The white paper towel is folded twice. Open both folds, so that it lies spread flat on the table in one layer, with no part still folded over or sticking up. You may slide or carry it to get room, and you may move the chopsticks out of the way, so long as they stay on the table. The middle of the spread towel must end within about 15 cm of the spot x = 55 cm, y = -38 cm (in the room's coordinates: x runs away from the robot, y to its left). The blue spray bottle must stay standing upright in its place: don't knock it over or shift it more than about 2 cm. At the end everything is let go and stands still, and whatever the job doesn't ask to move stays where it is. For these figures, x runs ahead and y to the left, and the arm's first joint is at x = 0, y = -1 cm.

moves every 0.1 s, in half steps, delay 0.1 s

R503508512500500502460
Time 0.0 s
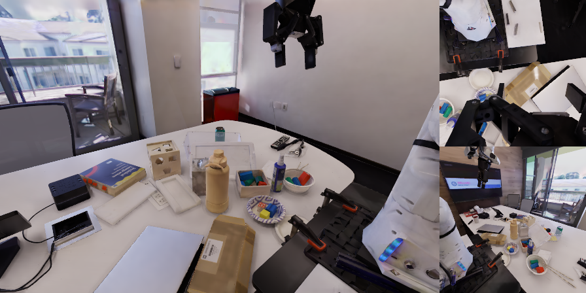C528 R538519360511594467416491447087e626454311

R508518524500500502460
R515534545500498504460
R521550567502498506467
R525554576503498508476
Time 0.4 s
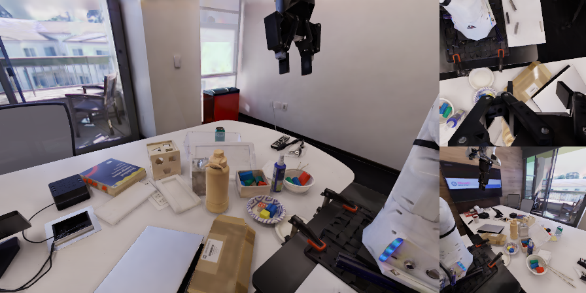C528 R539522363510594467416490447061e625454311

R528558580503498508486
R528560582503496508495
R528560584505496508500
R523548567504496506500
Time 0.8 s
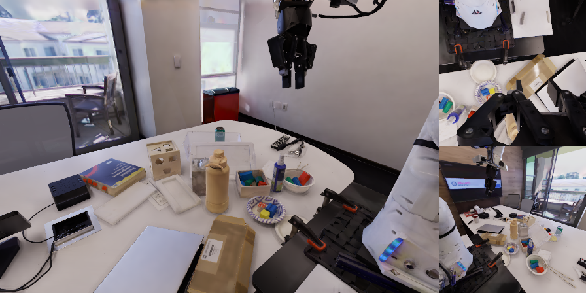C528 R543530373507594467417487446042e624453314

R523548567504496506500
R523550571504496506500
R527556578504496506500
R525546566502498506500
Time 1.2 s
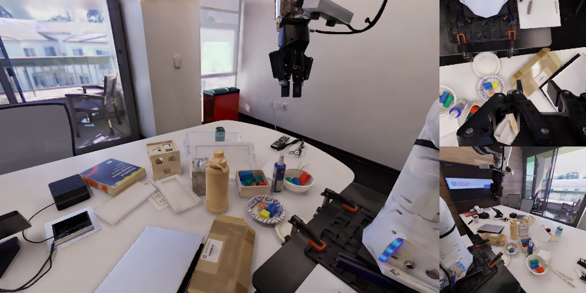C528 R545537383504595468418485445041e622452317

R525548568502498506500
R525550572502496506500
R528556580504496506500
R523548569504496506500
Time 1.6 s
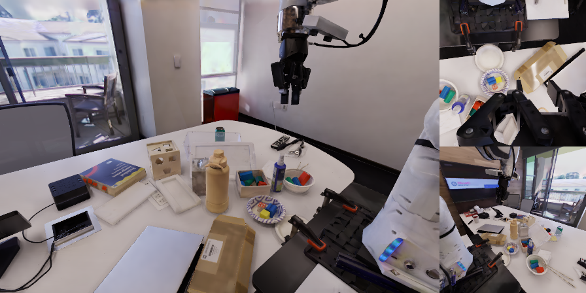C528 R548545392501595468418483445041e619450321

R525550570502496506500
R525550572504496506500
R528556580504496506500
R525546568504496504500
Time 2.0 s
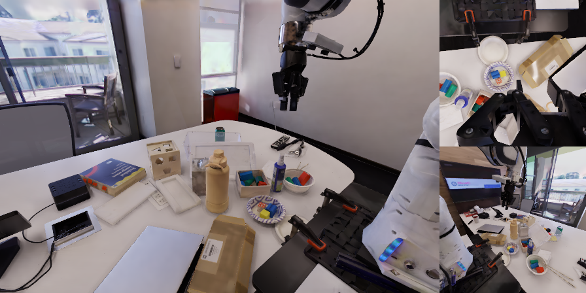C528 R551552401498595469419480444041e615449327

R525548570502496504500
R525548574502496504500
R526552586504496506500
R523542575504496504500
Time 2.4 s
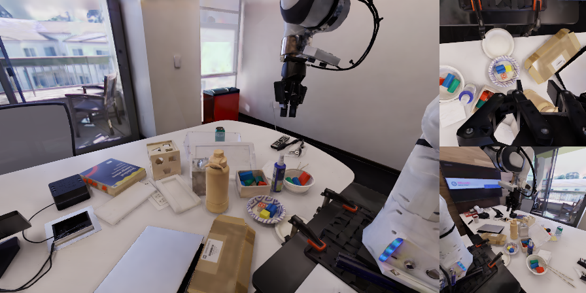C528 R555560410496595469420478444041e612449333

R521544577502496504500
R520544581502496506500
R520550589503496508500
R517542577502498506500
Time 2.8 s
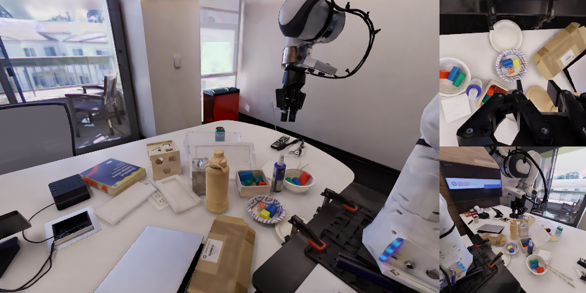C528 R559567419494595471422477442041e607449341

R515544577501498508500
R516546581501498508500
R516552587501498510500
R513544577503498508500
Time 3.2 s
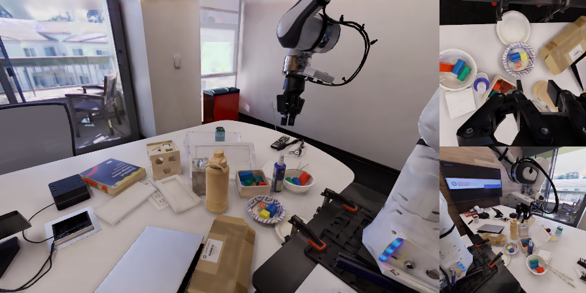C528 R562574428492595471423475441041e603450349

R515546579503498508500
R516548581503498508500
R518552589503498508500
R515544577503498508500
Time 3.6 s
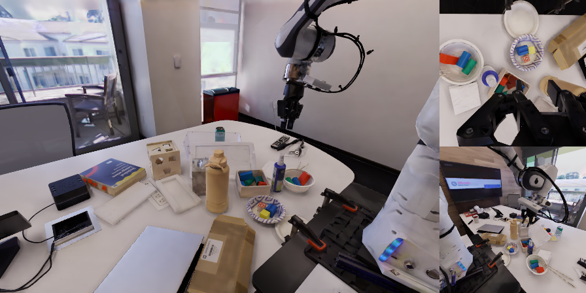C528 R565581437489595471424473441041e598453358

R516548581503498508500
R516550585503498508500
R518554591503496508500
R517546579503498508500
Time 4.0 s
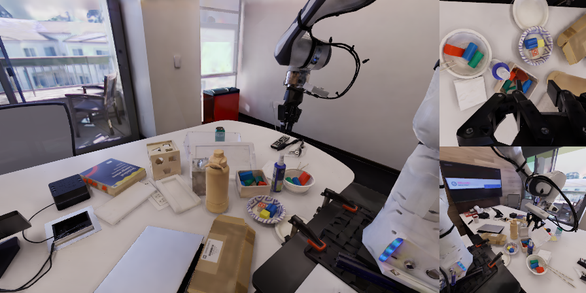C528 R568588446486595472425471440041e594457368

R518550581503498508500
R518552585503498508500
R518554593503496508500
R514546581503498508500
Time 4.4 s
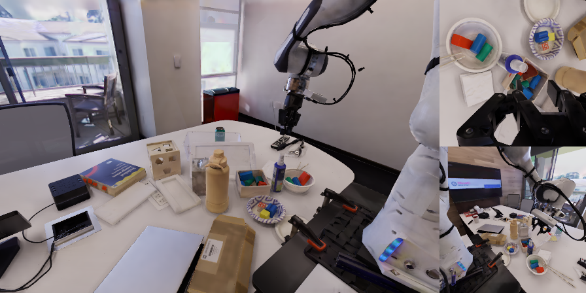C528 R571595456484595472426469440041e591463377

R514548581503498508500
R512550583503496510500
R514554589503496510500
R511546575501498510500
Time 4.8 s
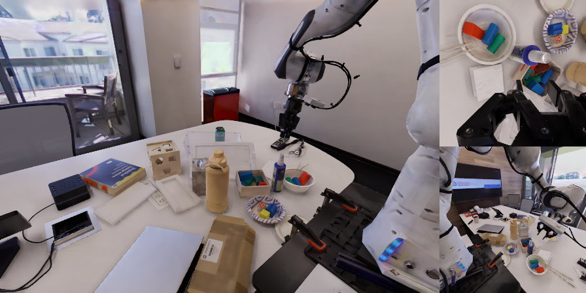C528 R574603465482595473428469439041e590470386

R511548577501498510500
R511550579501496510500
R512552585499496512500
R509542572499496510500
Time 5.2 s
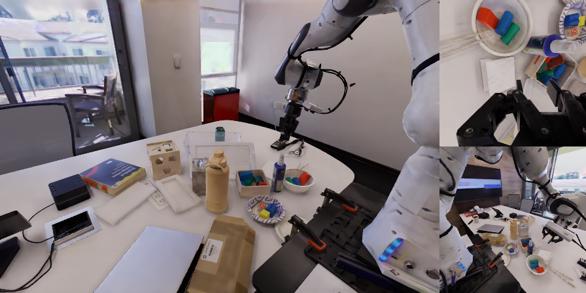C528 R578610475480595474429468438041e590478394

R509548572499496512500
R509554574499496512500
R509560580499496514500
R507550566499498512500
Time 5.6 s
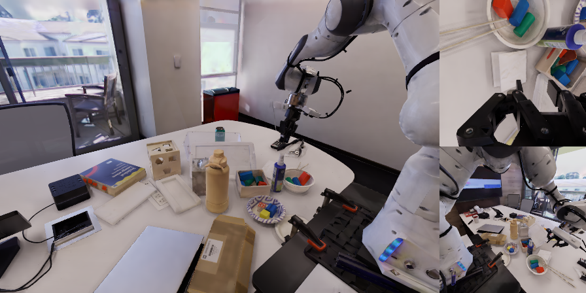C528 R580618484477594474431466437041e592488402

R506556558499498510500
R501556548501498508500
R497554542501498508500
R496544536500498506500
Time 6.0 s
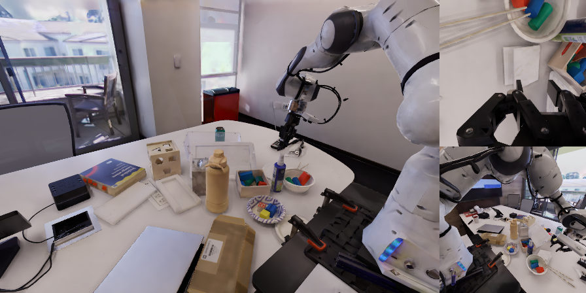C528 R583627490475593474431464437041e594498407

R494538528500498506500
R494532522500498506500
R493526519500498506500
R495522516500500506500
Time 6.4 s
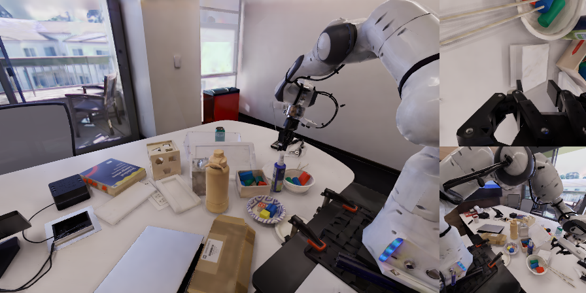C528 R583633492476593474432464436041e595504410

R495518514500500506500
R495514514500500506500
R495514514500500506500
R493514515500500506500
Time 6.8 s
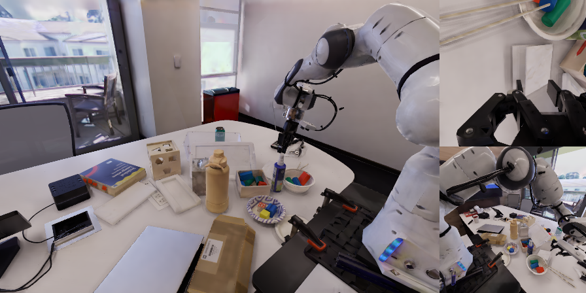C528 R583637492475593473432464436041e595507411

R493512513502500506500
R495508512502500506500
R495502514502500506500
R495498516502500506500
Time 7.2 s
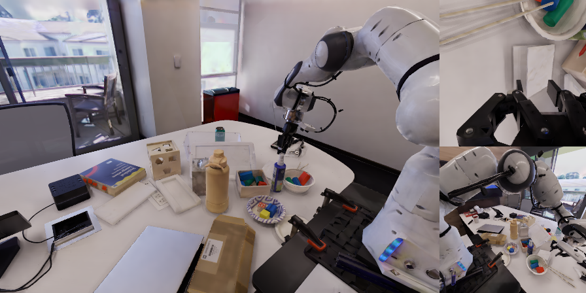C528 R583639492475593473432463437041e595509411

R495498516502500506500
R495498514502500506500
R497498510
R498500506
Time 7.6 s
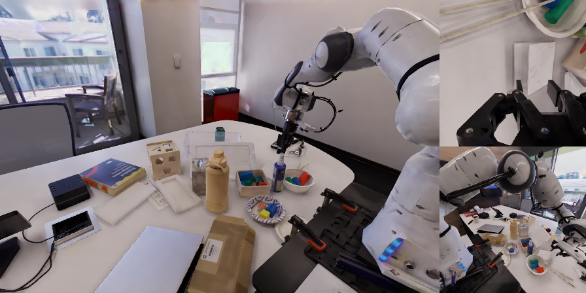C528 R582638494474593474432463436041e595509412

hold
hold
hold
R498498496
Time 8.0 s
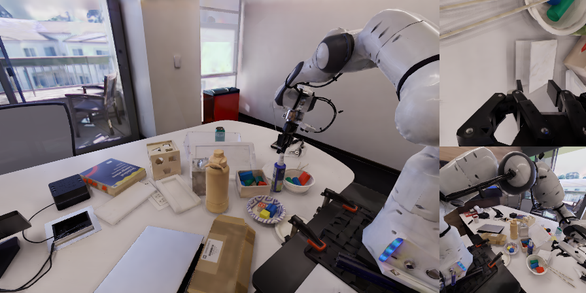C528 R582639495473593474433463436041e596510412

R500498496
R500498496
hold
hold
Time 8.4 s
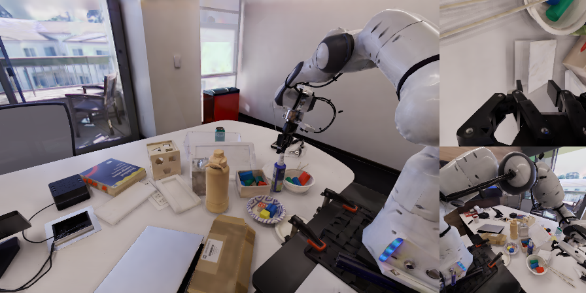C528 R582639494473593474433462436041e596511412

hold
R500508494
R499520490
R495546480500496500500
R490568473
R486578473
R485576479
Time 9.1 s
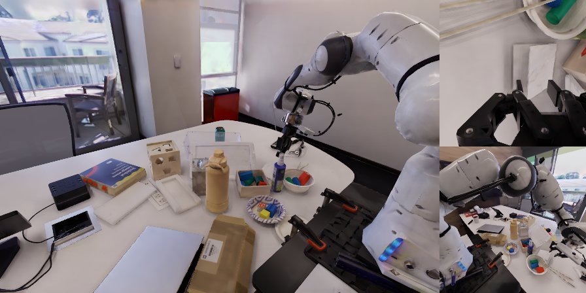C528 R581644491472592472434460436041e596513412

R489560489
R492542495
R496522502506500498460
R499510508506500498460
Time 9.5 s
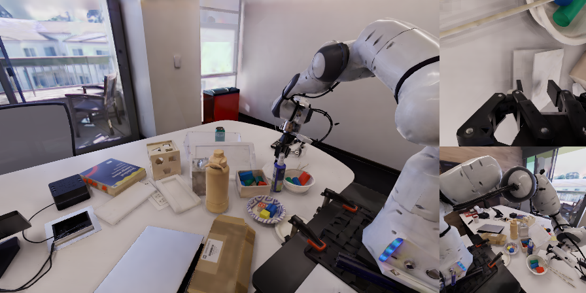C528 R579652488472592471435460436040e595517413

R499506510506500498462
R501506510506500498471
R501506508506500498480
R501506508506500498490
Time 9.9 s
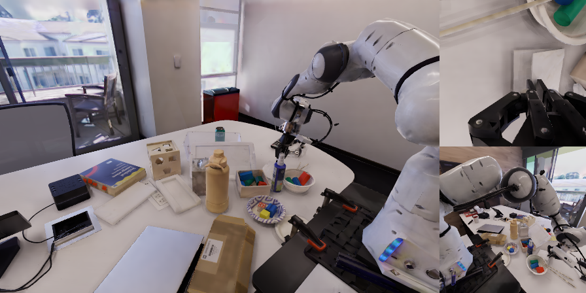C528 R579652488472592471435460436009e595517413

R500506506504500498491
R500506500502500498491
R500504498502500498492
hold
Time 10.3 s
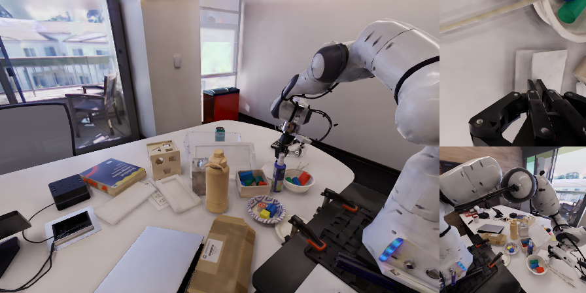C528 R579653489473592473435462435009e595517413

R502500496
R502498496
R502496496
R504494498500506500492
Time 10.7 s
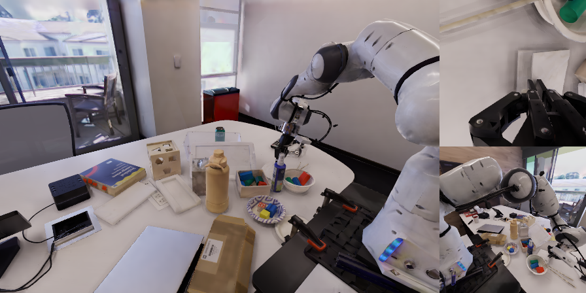C528 R579654489474593473434463434008e594518413

R504490500500510500492
R504480506498524500492
R507470510498536500492
R511458511498548500492
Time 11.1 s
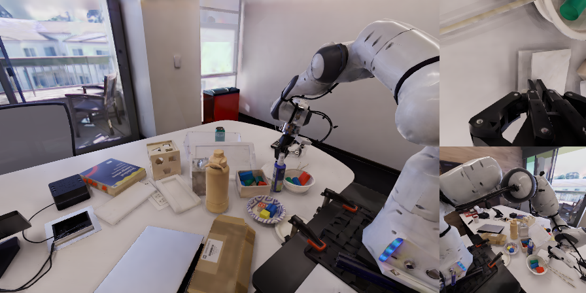C528 R579654490472593475431463438008e594517413

R513452511498554500492
R515450511498558500492
R515450511496558500492
R515452513496558500492
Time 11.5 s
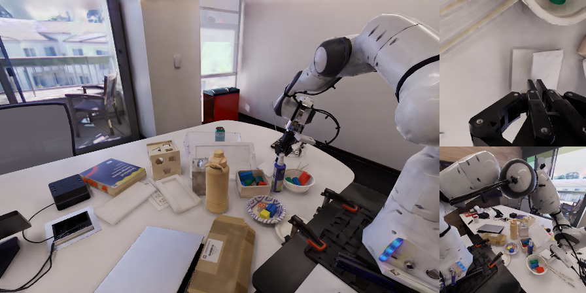C528 R580650493467593484418463457008e595513412

R515454515496558500492
R515460515496558500492
R513464513496558500492
R513468511496558500492
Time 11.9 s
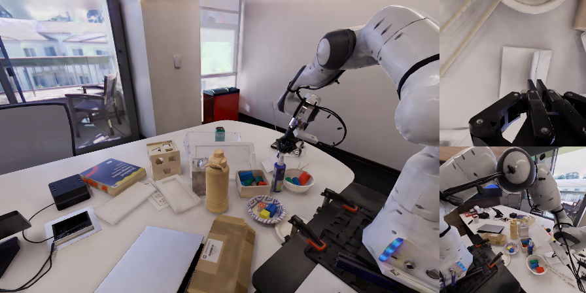C528 R582645497463593494409463481008e596508411

R513472511496558500492
R511472513496558500492
R511472515496558500492
R509472517498558500492
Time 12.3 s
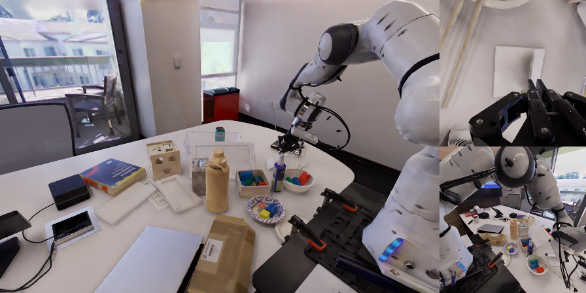C528 R585643500463593504408463508008e596505410

R509472517498558500492
R511474517498558500492
R511474519496558500492
R511474519496556500492
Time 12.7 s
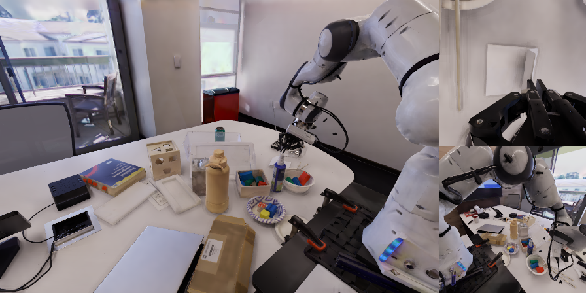C528 R587641504466593515413463534008e595503409

R509474519496552502492
R507478514498542502492
R505480512498536502492
R505480512498534502492
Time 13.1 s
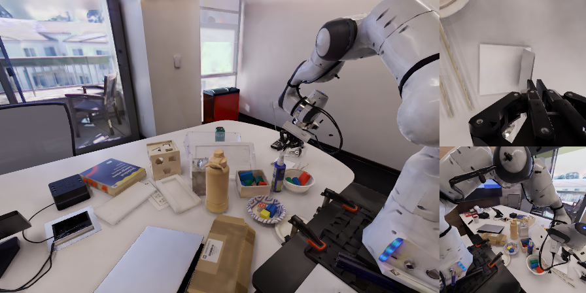C528 R589639507470593522424463553008e592502409

R503482510498530502492
R503482510498528502492
R501482508498528502492
R500484506498522502492
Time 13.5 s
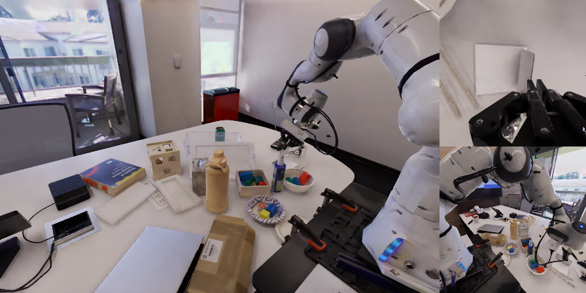C528 R591638509474593526432463564008e591502408

R498486504498518502492
R496488502498512502492
R496488500498508502492
R496488500
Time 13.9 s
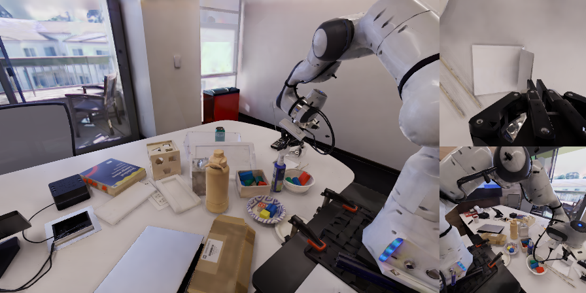C528 R591638510476593528437463569008e590502408

R494490500
R494490500
R494490498
R494492498
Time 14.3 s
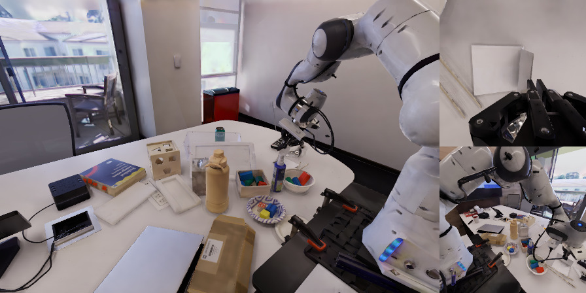C528 R591637510476593528438463570008e589501408

R496494496
R498498496
hold
hold
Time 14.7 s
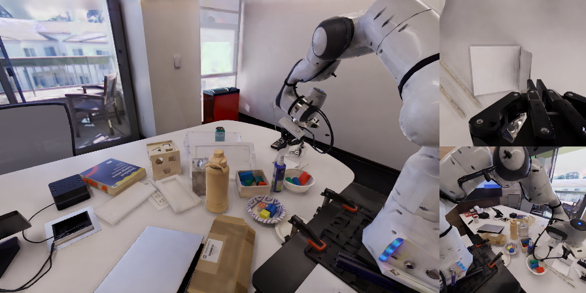C528 R591636510476593528439463570008e589501408

hold
hold
hold
hold
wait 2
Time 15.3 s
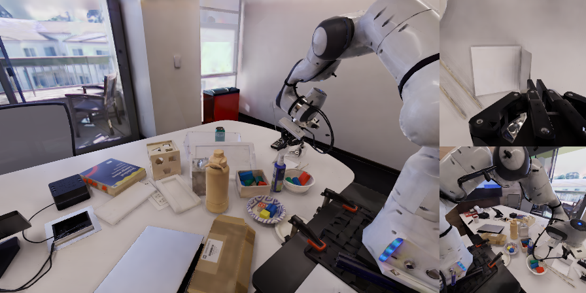C528 R590636510476593527439463570008e589501408

hold
hold
R493496513
R483494521
R465492545
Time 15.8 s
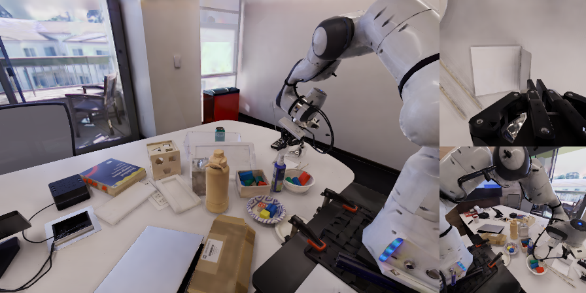C528 R590636510475593527439463570009e589501408

R450494564
R452500563
R451522570
R451542576
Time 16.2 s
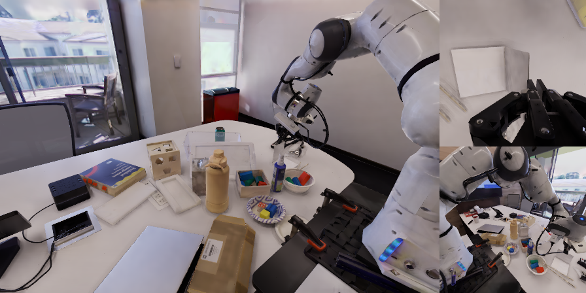C528 R583632516474592528440462570009e587502408

R459550571500500494492
R459564575500500494492
R457574577500500494492
R461572571502498494492
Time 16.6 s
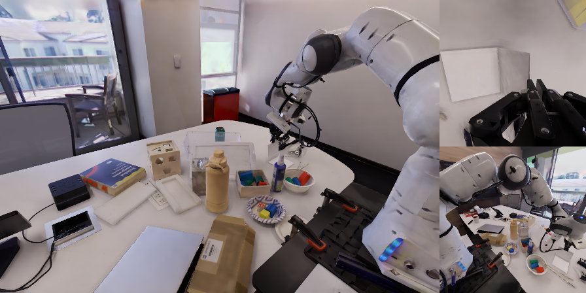C528 R576635523474593527440463571008e584511409

R461584569502498494492
R462594565
R472580554
R477580546
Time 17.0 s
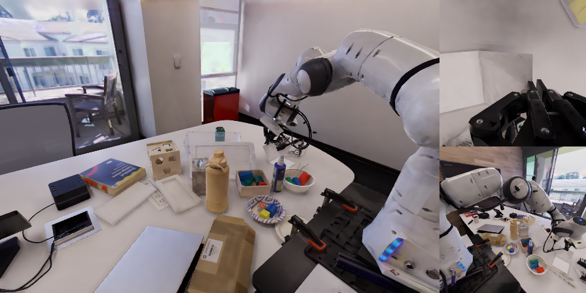C528 R571644530475593526439464571008e583525411

R481578541
R486564535
R490554531
R496540522504500498533
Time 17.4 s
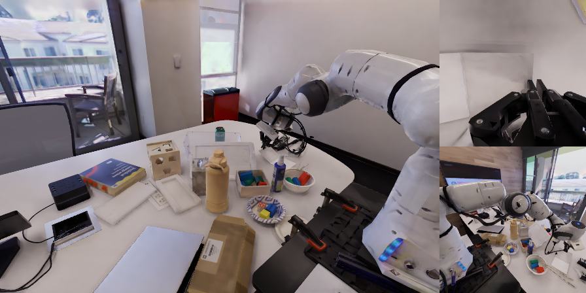C528 R568652534476594525439465571008e585539412

R497528518504500498533
R497520512502500498532
R499516510502500498523
R501516508502500498515
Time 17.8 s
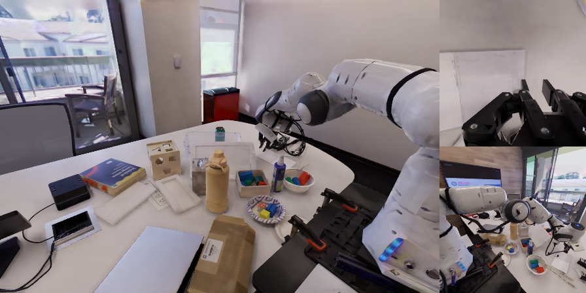C528 R567654536476593526439464571032e587546411

R502516506502500498506
R500514506
R497506508
R493496509
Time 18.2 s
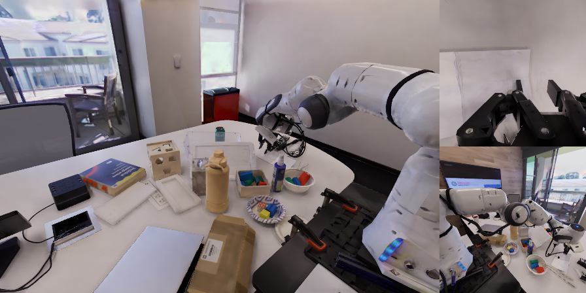C528 R568657535477594526439465571042e588548411

R493490509
R496490504
R500494502
hold
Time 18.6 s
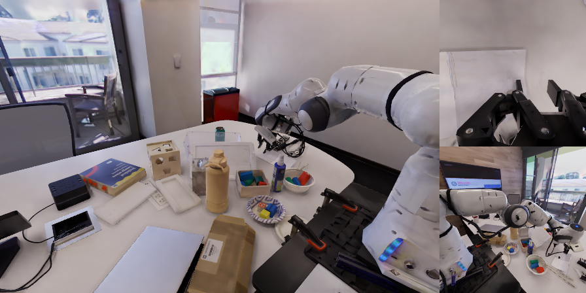C528 R567656537476593527439464570042e588550410

R506490496498496500500
R506480494498490498500
R513452489498476494500
R517426483497464492500
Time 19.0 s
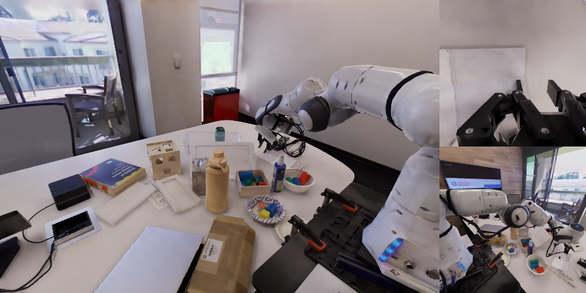C528 R568655537477593527437464569042e589549411

R530418474495456490500
R537420461493450488500
R537442455493446486500
R533464450493444486500
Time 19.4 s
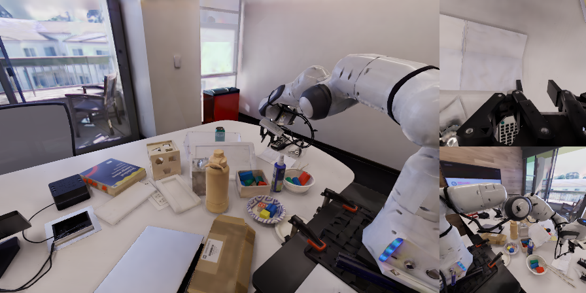C528 R573645538478595524423468555042e589540412

R529482448493444488500
R527490450493442488500
R529494452493442490500
R529492456495442490500
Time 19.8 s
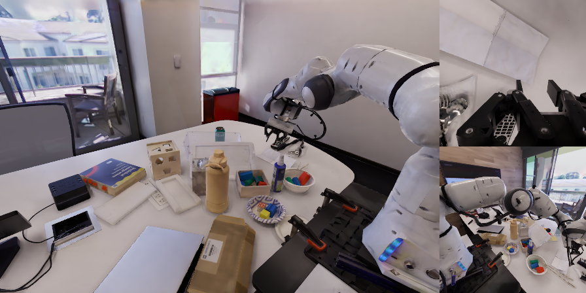C528 R579643534481597516409476533042e590534413

R529492458495442490500
R527492458495442490500
R523492458495442492500
R521492458495442492500
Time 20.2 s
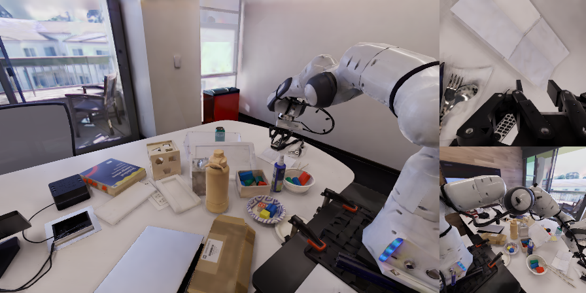C528 R586643531485598510402484507042e593533414

R519494461495442492500
R517496461495442492500
R513496461495442492500
R513498461495442492500
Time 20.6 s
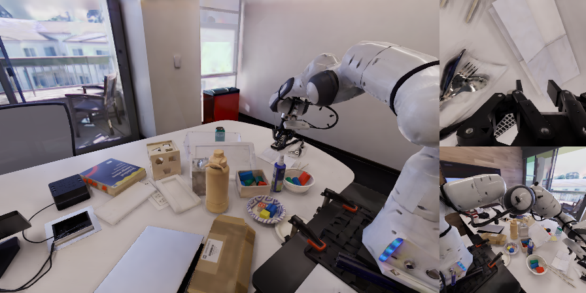C528 R591644528490599505402491481042e594532414

R510498463495444492500
R508498465495448492500
R500496468494458496500
R498496470494462498500
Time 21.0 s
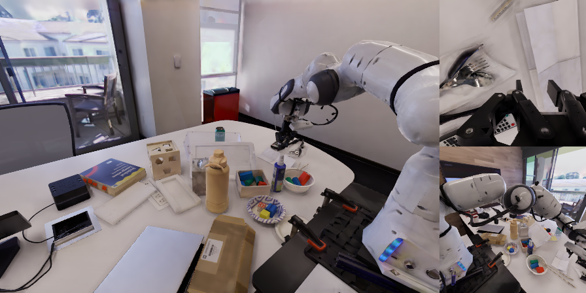C528 R596645525496600503410498457042e594531414

R498496470496464498500
R496496474496468498500
R496496474496470500500
R494494476498472500500
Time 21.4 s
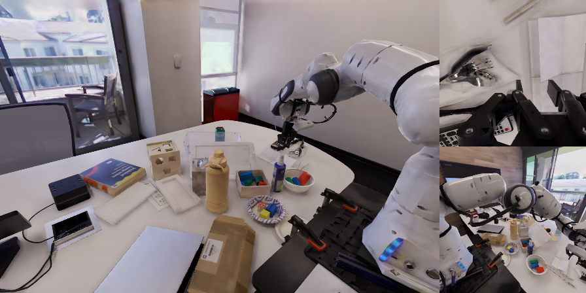C528 R598646524500600501417500444042e594531414

R490492477498476500500
R489492479498480502500
R485490483498486504500e500464500
R483490485500490504500
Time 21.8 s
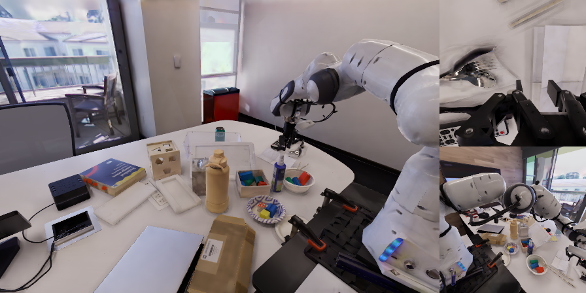C528 R599646522502600500422501437042e594530414

R483492485500492504500
R483490487500494506500
R487494485498494504500
R495502480
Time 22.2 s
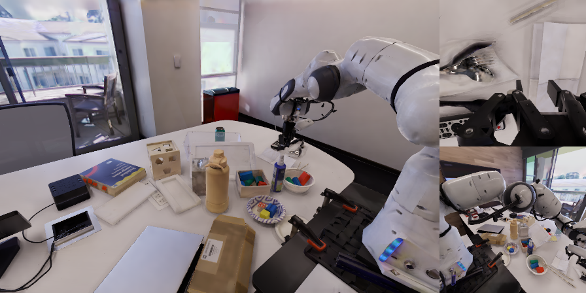C528 R597644523501600501424501435042e594528414

R505512480
R509518483
R507516489
R504510496
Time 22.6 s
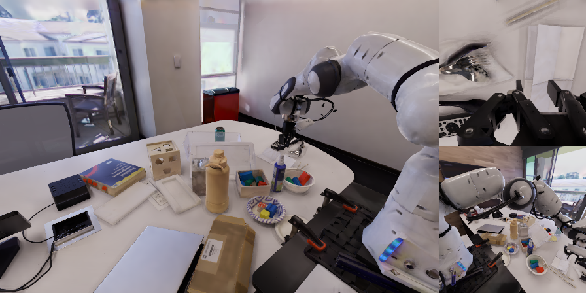C528 R597645521500600499425499434042e594526414

R502502502
R500498506
R500498506
R500498506
R500498506
R500500506
R500500506
hold
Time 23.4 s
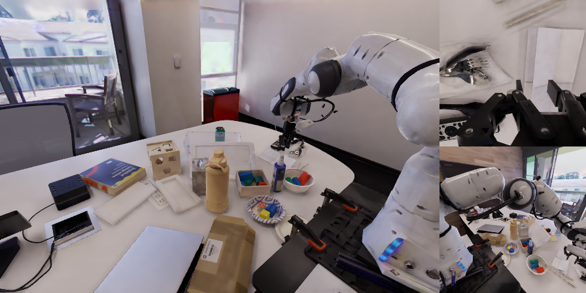C528 R597645520500600499425499434042e594526414

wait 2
R500504498
R500506498
R500506498
R500504498
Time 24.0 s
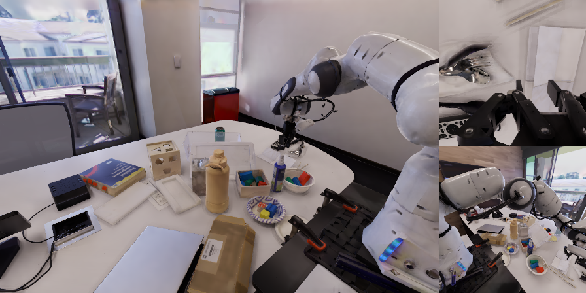C528 R597645521500600500425500434042e594526414

hold
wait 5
R502512500500504500500
R504524500
R504540502
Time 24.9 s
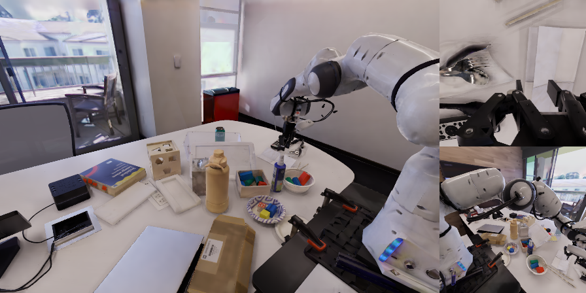C528 R597646520500600499425500434042e594527414

R502548502
R500546504
R498540506
R497532508
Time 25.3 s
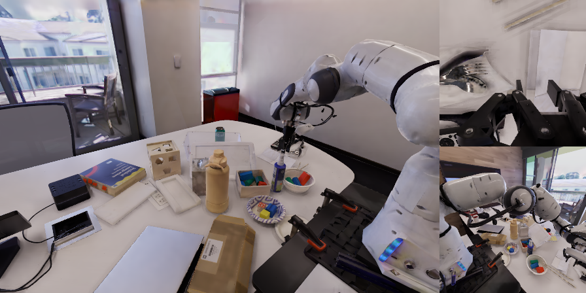C528 R598652519501600498424499435042e595532414

R497526510
R497522510
R497520508
R497520508
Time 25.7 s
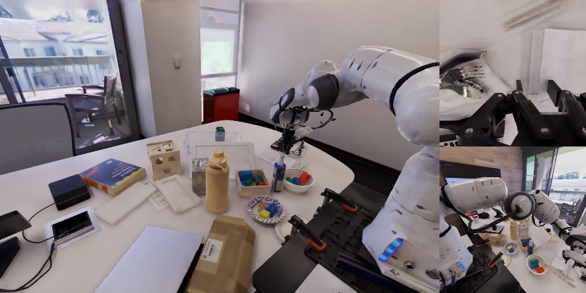C528 R598656520501600499424500435042e595536414

R496520506
R496514506502502502460
R496508504502502502460
R494504504502502502461
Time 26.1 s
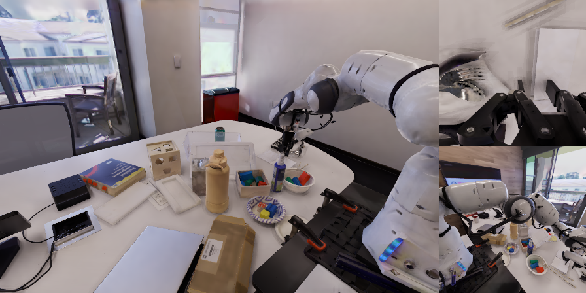C528 R598659520501600499424500435034e596539414

R494500504502502502471
R494500504502502502480
R496500504502502502489
R496500504
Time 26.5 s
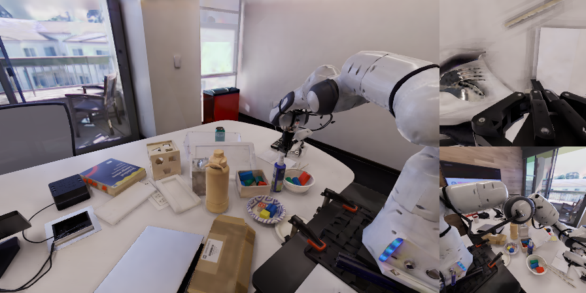C528 R598659520501600499424500435001e596539414

R496502504
R498502502
hold
hold
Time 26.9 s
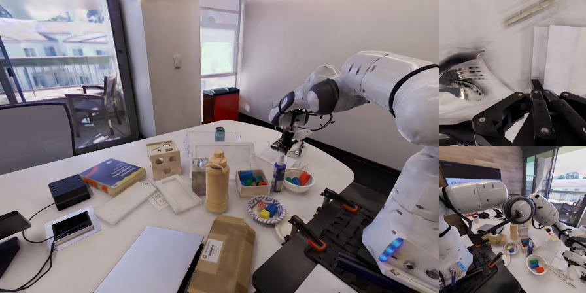C528 R598659520500600499424500435000e596539414

hold
hold
hold
hold
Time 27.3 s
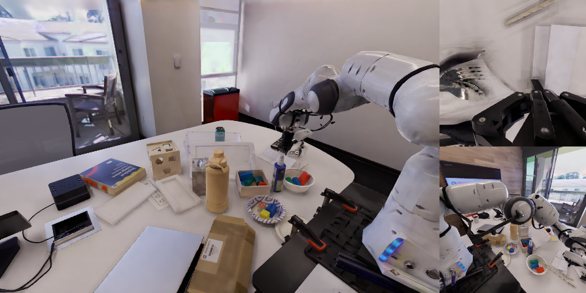C528 R598659521500600500424500436000e596540414

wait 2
R498488498
R498478498
R500452498
R500428494
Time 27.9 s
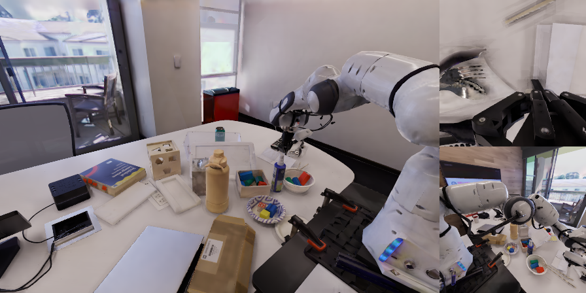C528 R598658521500600501424501436000e596539414

R501420484496500500540
R504420472496498500540
R504438464494498500540
R505456460494498500534
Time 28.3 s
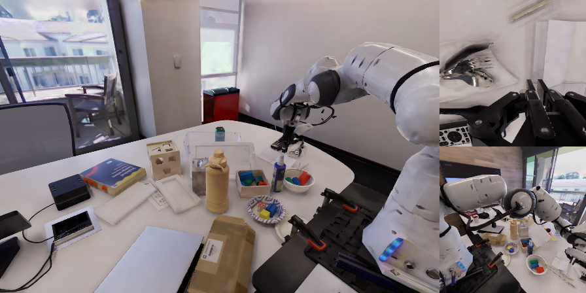C528 R598650523500600502423501436016e595532414

R506472464494498500525
R504482470496496500516
R502486476496496500507
R501486480
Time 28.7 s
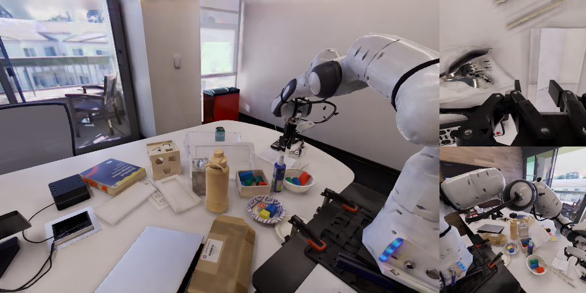C528 R599647520500600500423500437046e595526414

R499486482
R499486484
R499486486
R501492488
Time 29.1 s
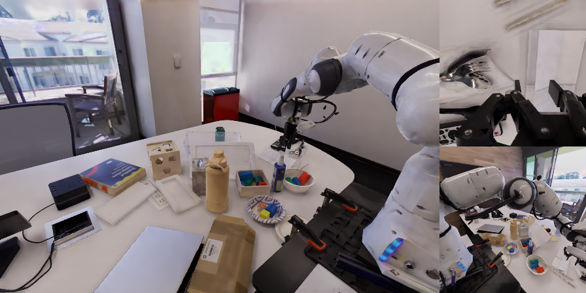C528 R598646520499600500423499436046e594525414

R503498490
R506502494
R504504498
R502504502
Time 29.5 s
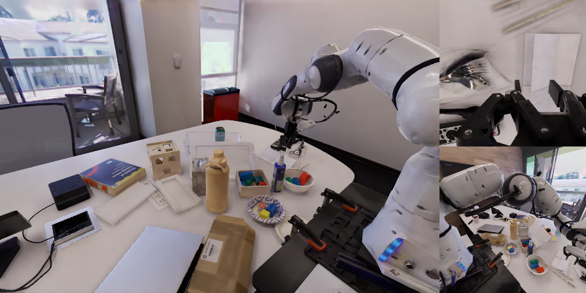C528 R598645518499600499424499435046e594522414

R500502504
R500502504
R500502504
R500502504
R500502504
R500502504
R500502504
R500502504
R500502504
R498502504
R498502504
R498502504
R500502504
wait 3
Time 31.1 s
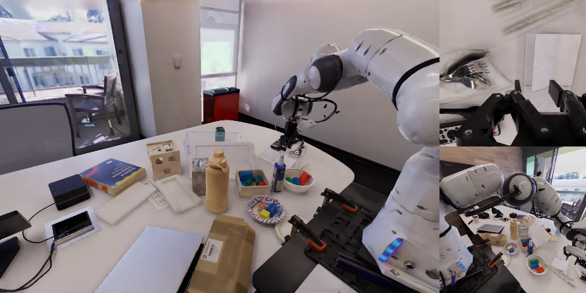C528 R599645518500600499424499435046e594522414

hold
hold
hold
hold
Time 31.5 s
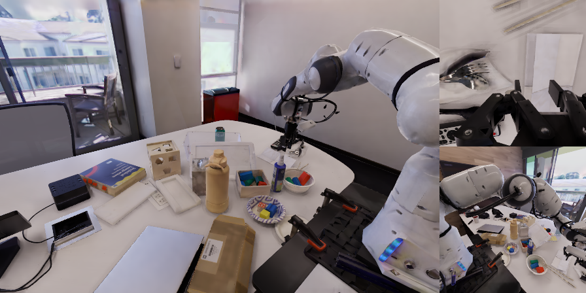C528 R599645518500600499424499435046e594523414

hold
R500512498
R500524498
R500542498
R500550500
R498550502
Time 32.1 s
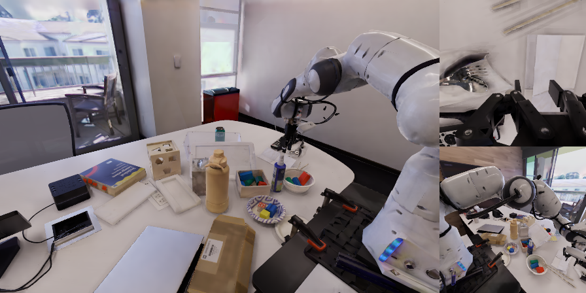C528 R599648518500600499424499435046e594525414

R498544506
R497536508
R497528510
R497524510
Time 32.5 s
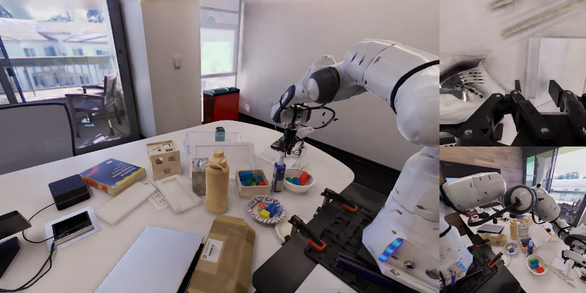C528 R599655517500600498424499435046e594531414

R497522508
R497514508
R494516506
R494516506
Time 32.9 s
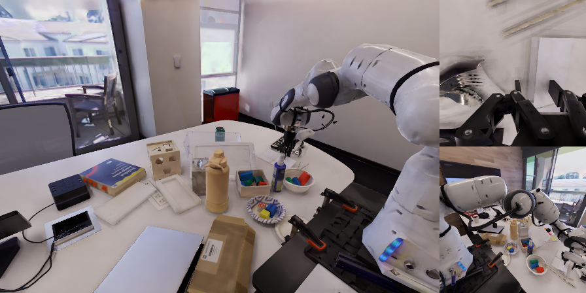C528 R599658517501600498424499434046e595534414

R494514506
R496510504502504502460
R496506504502504502460
R496502504502502502460
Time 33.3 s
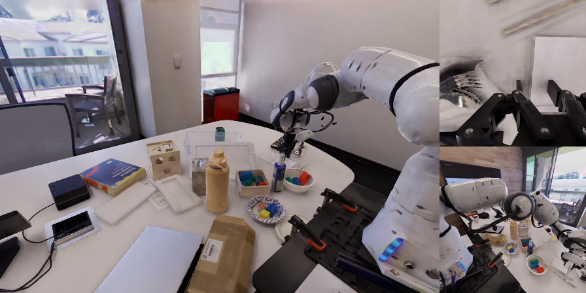C528 R599660517501600498424499435038e595536414

R496500506502502502467
R496500504502502502476
R496500504502502502486
R498502502502502502491
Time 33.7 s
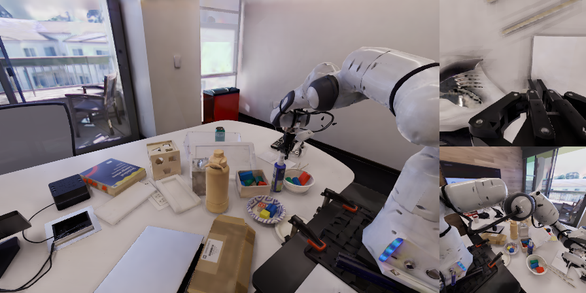C528 R599659518500600499424499435009e595536414

R498500500500502500491
R500500500500500500491
hold
hold
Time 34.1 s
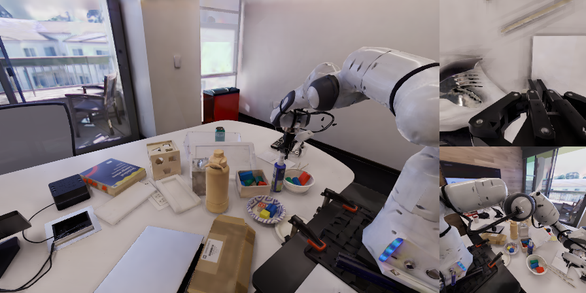C528 R599660518499600500423499436009e595537414

hold
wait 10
R498490498
R498478496
R493454492
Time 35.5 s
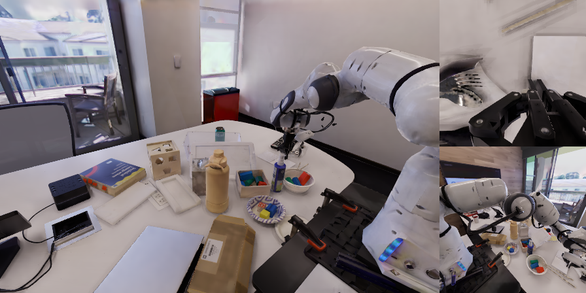C528 R599660518500600500424500435008e595536414

R487430487
R484422477
R480422467
R483438463
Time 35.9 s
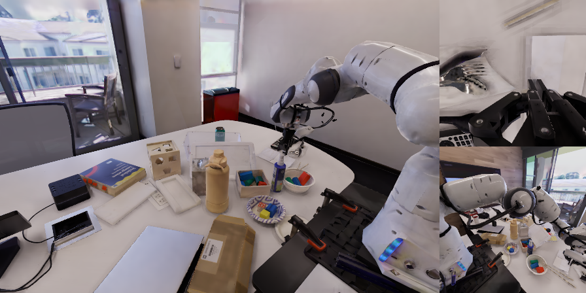C528 R597653520499600501423500436008e595531414

R489454461
R498472464
R504484468
R506490474
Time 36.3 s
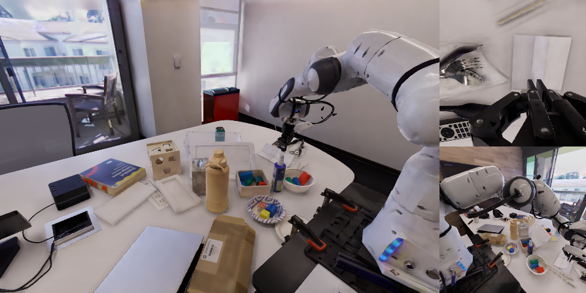C528 R595647519499600501423499436008e593524414

R504492478
R505490480
R503488482
R503490480
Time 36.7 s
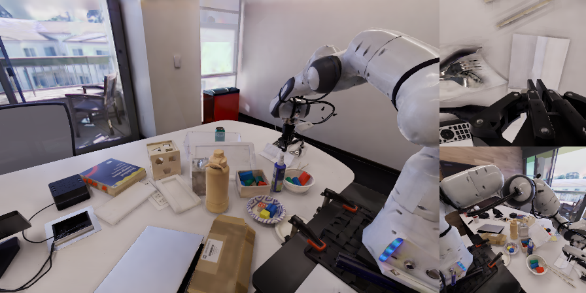C528 R595646518499600501423500436008e592523413

R505496482
R507502483
R507504489
R504506496
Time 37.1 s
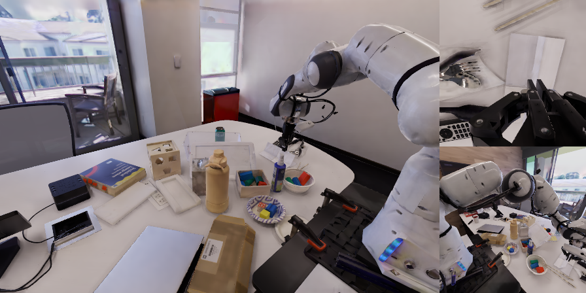C528 R595645516500600500424499435008e591520413

R502504502
R498502504
R498500506
R496500506
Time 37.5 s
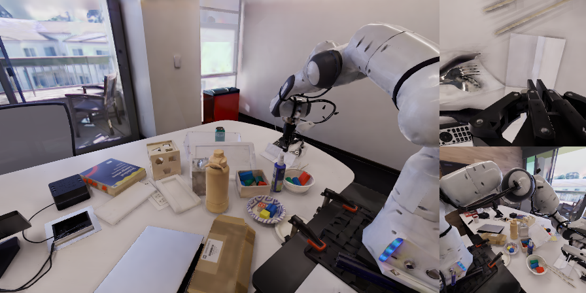C528 R596645515500600499424499435008e591519413

R496502506
R496502506
R498502506
R498502506
R498502504
R498502504
R500502502
R500504502
R500504502
R500504502
R494494494
R485482487
R462458469
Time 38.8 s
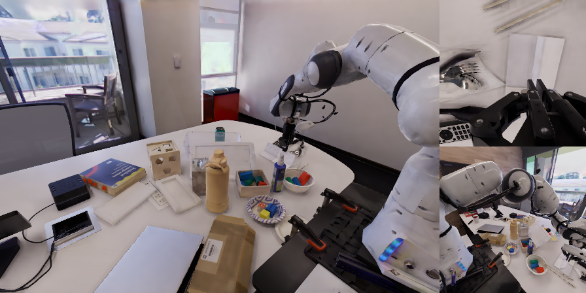C528 R595645515500600500424499435008e591519413

R440436448
R427432429
R422438413
R430450409
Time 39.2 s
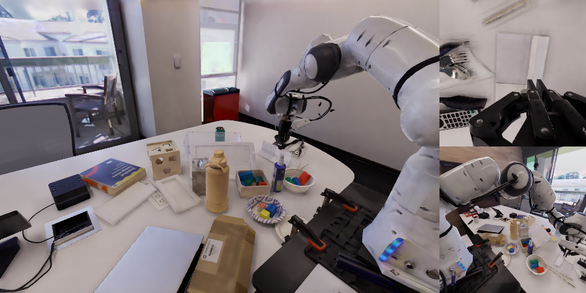C528 R587640513499600500425500434008e587513411

R435472406498506498492
R439490404498506498492
R444502410498506498492
R444518414498506498492
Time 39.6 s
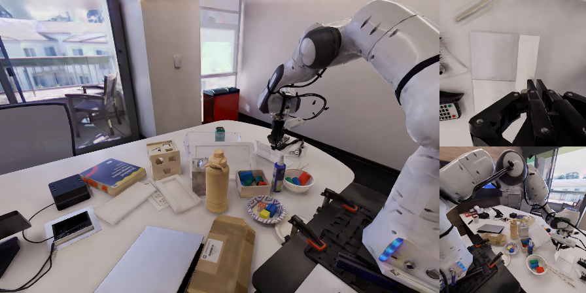C528 R575638504500600500425500434008e580505407

R444530420
R449536427
R453550435
R460564445
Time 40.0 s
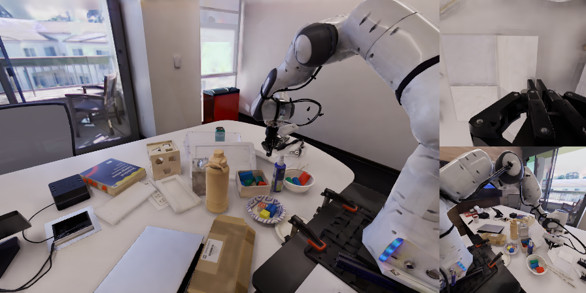C528 R567643495501600499425500434008e575504404

R469562456
R478566467
R482566475
R485552483
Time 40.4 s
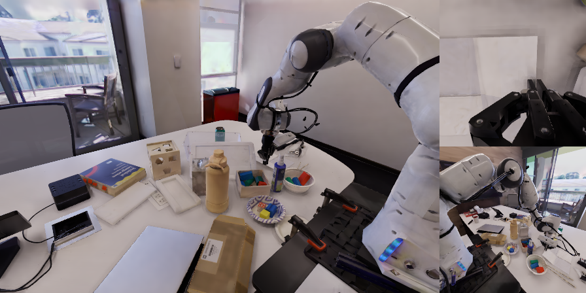C528 R563653489501600499425500434008e572508404

R485540491
R486522497502504502532
R486510501502504502532
R486504501502504504530
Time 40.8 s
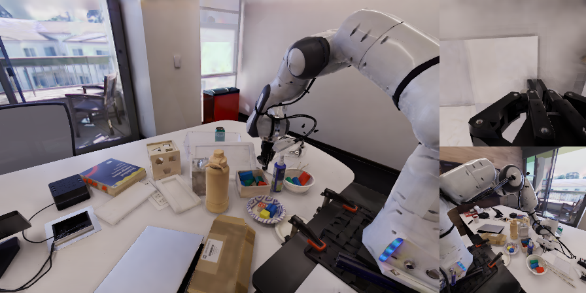C528 R563659487501600499425500434014e571512405

R486500499500504504522
R488500497500504502513
R490502497
R492502497
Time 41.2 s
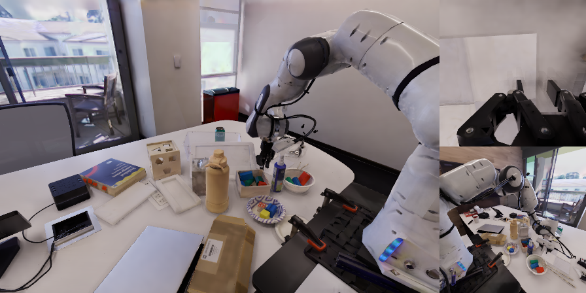C528 R562659488501600499424500434040e571512405

R496502498
R500500498
hold
hold
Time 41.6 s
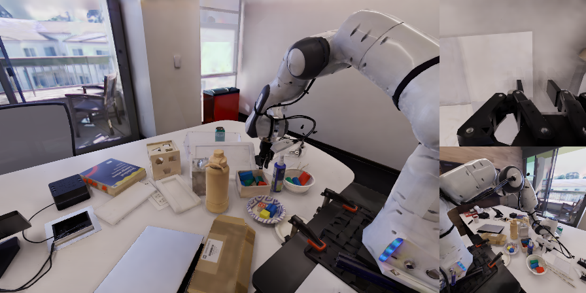C528 R561659488500600499423500436040e571512405

hold
hold
R500486498
R500474498
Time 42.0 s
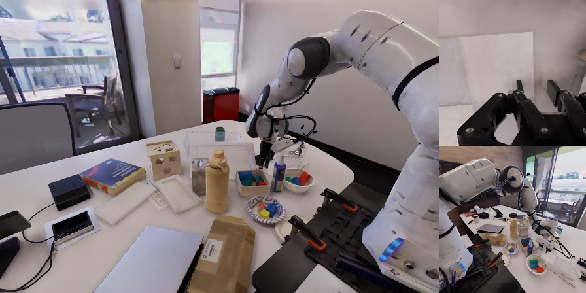C528 R561659488500600499423500436040e572512405

R502440502
R504406504
R519376513e521408479
R533360514e528400476
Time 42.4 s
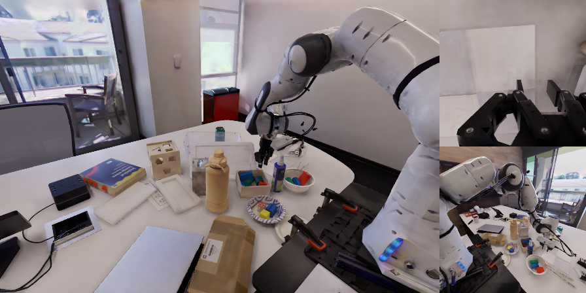C528 R561653491500600502424501435040e572509405

R543364513494500498500
R547378511492502501500
R542402503492500501500
R534424498492500499500
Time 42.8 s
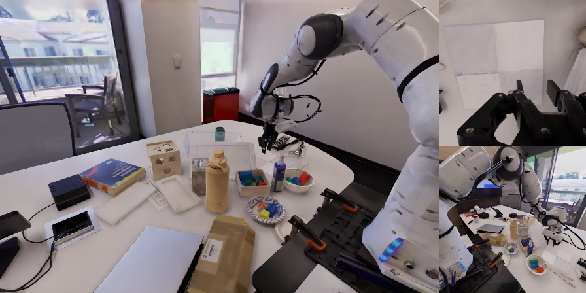C528 R565635498500600503423502436040e576499403

R523446490492498499500
R515462485492496499500
R509474481492496499500
R507482481492496499500
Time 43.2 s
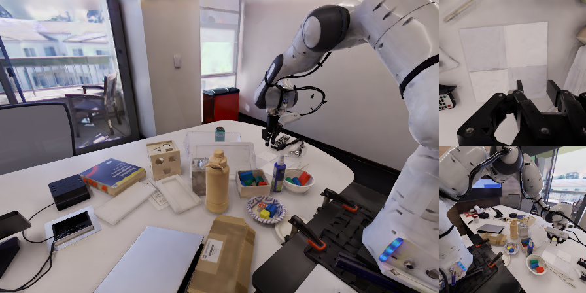C528 R568628500500600503423501437040e579495402

R507486481494496498500
R507486481494498498500
R507486481494498498500
R507486481494498498500
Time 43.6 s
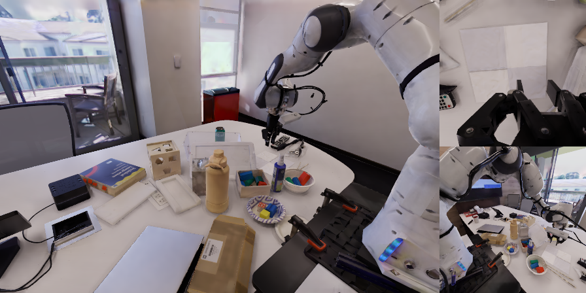C528 R568628500500600502423501436040e579495402

R505486484
R501488488
R499494490
R499498492
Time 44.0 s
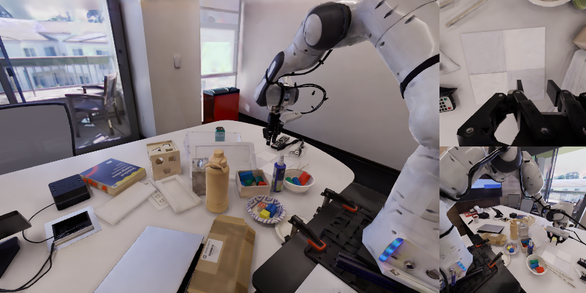C528 R569626498500600500423500436040e579494401

R500502496
hold
hold
hold
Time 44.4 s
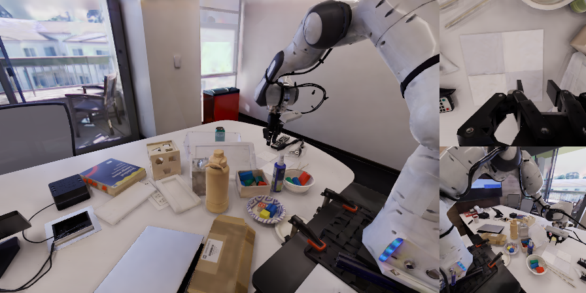C528 R569626497501600499424500436040e578493401

R498500504
R498502504
R498502504
R498502504
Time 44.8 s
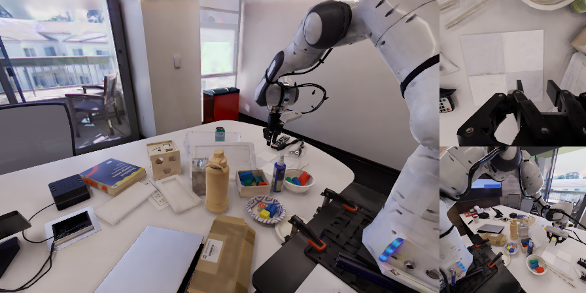C528 R569626497501600499424500436040e578493401

R498502504
R498502504
R498502504
R498502504
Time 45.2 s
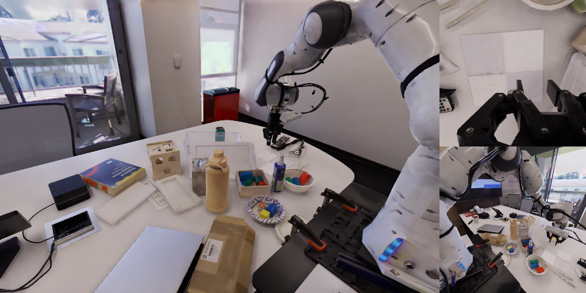C528 R569626497501600499424500436040e578493401

R498502504
R498502504
R498502504
R498502504
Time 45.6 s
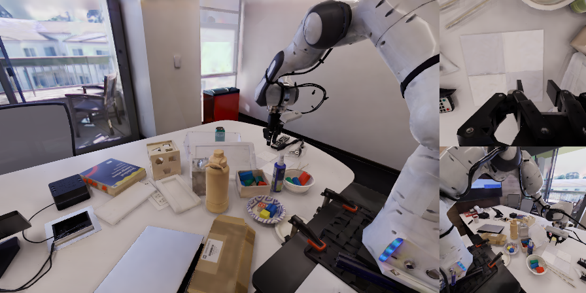C528 R569626497501600499424500436040e578493401

R498502504
R498502504
done
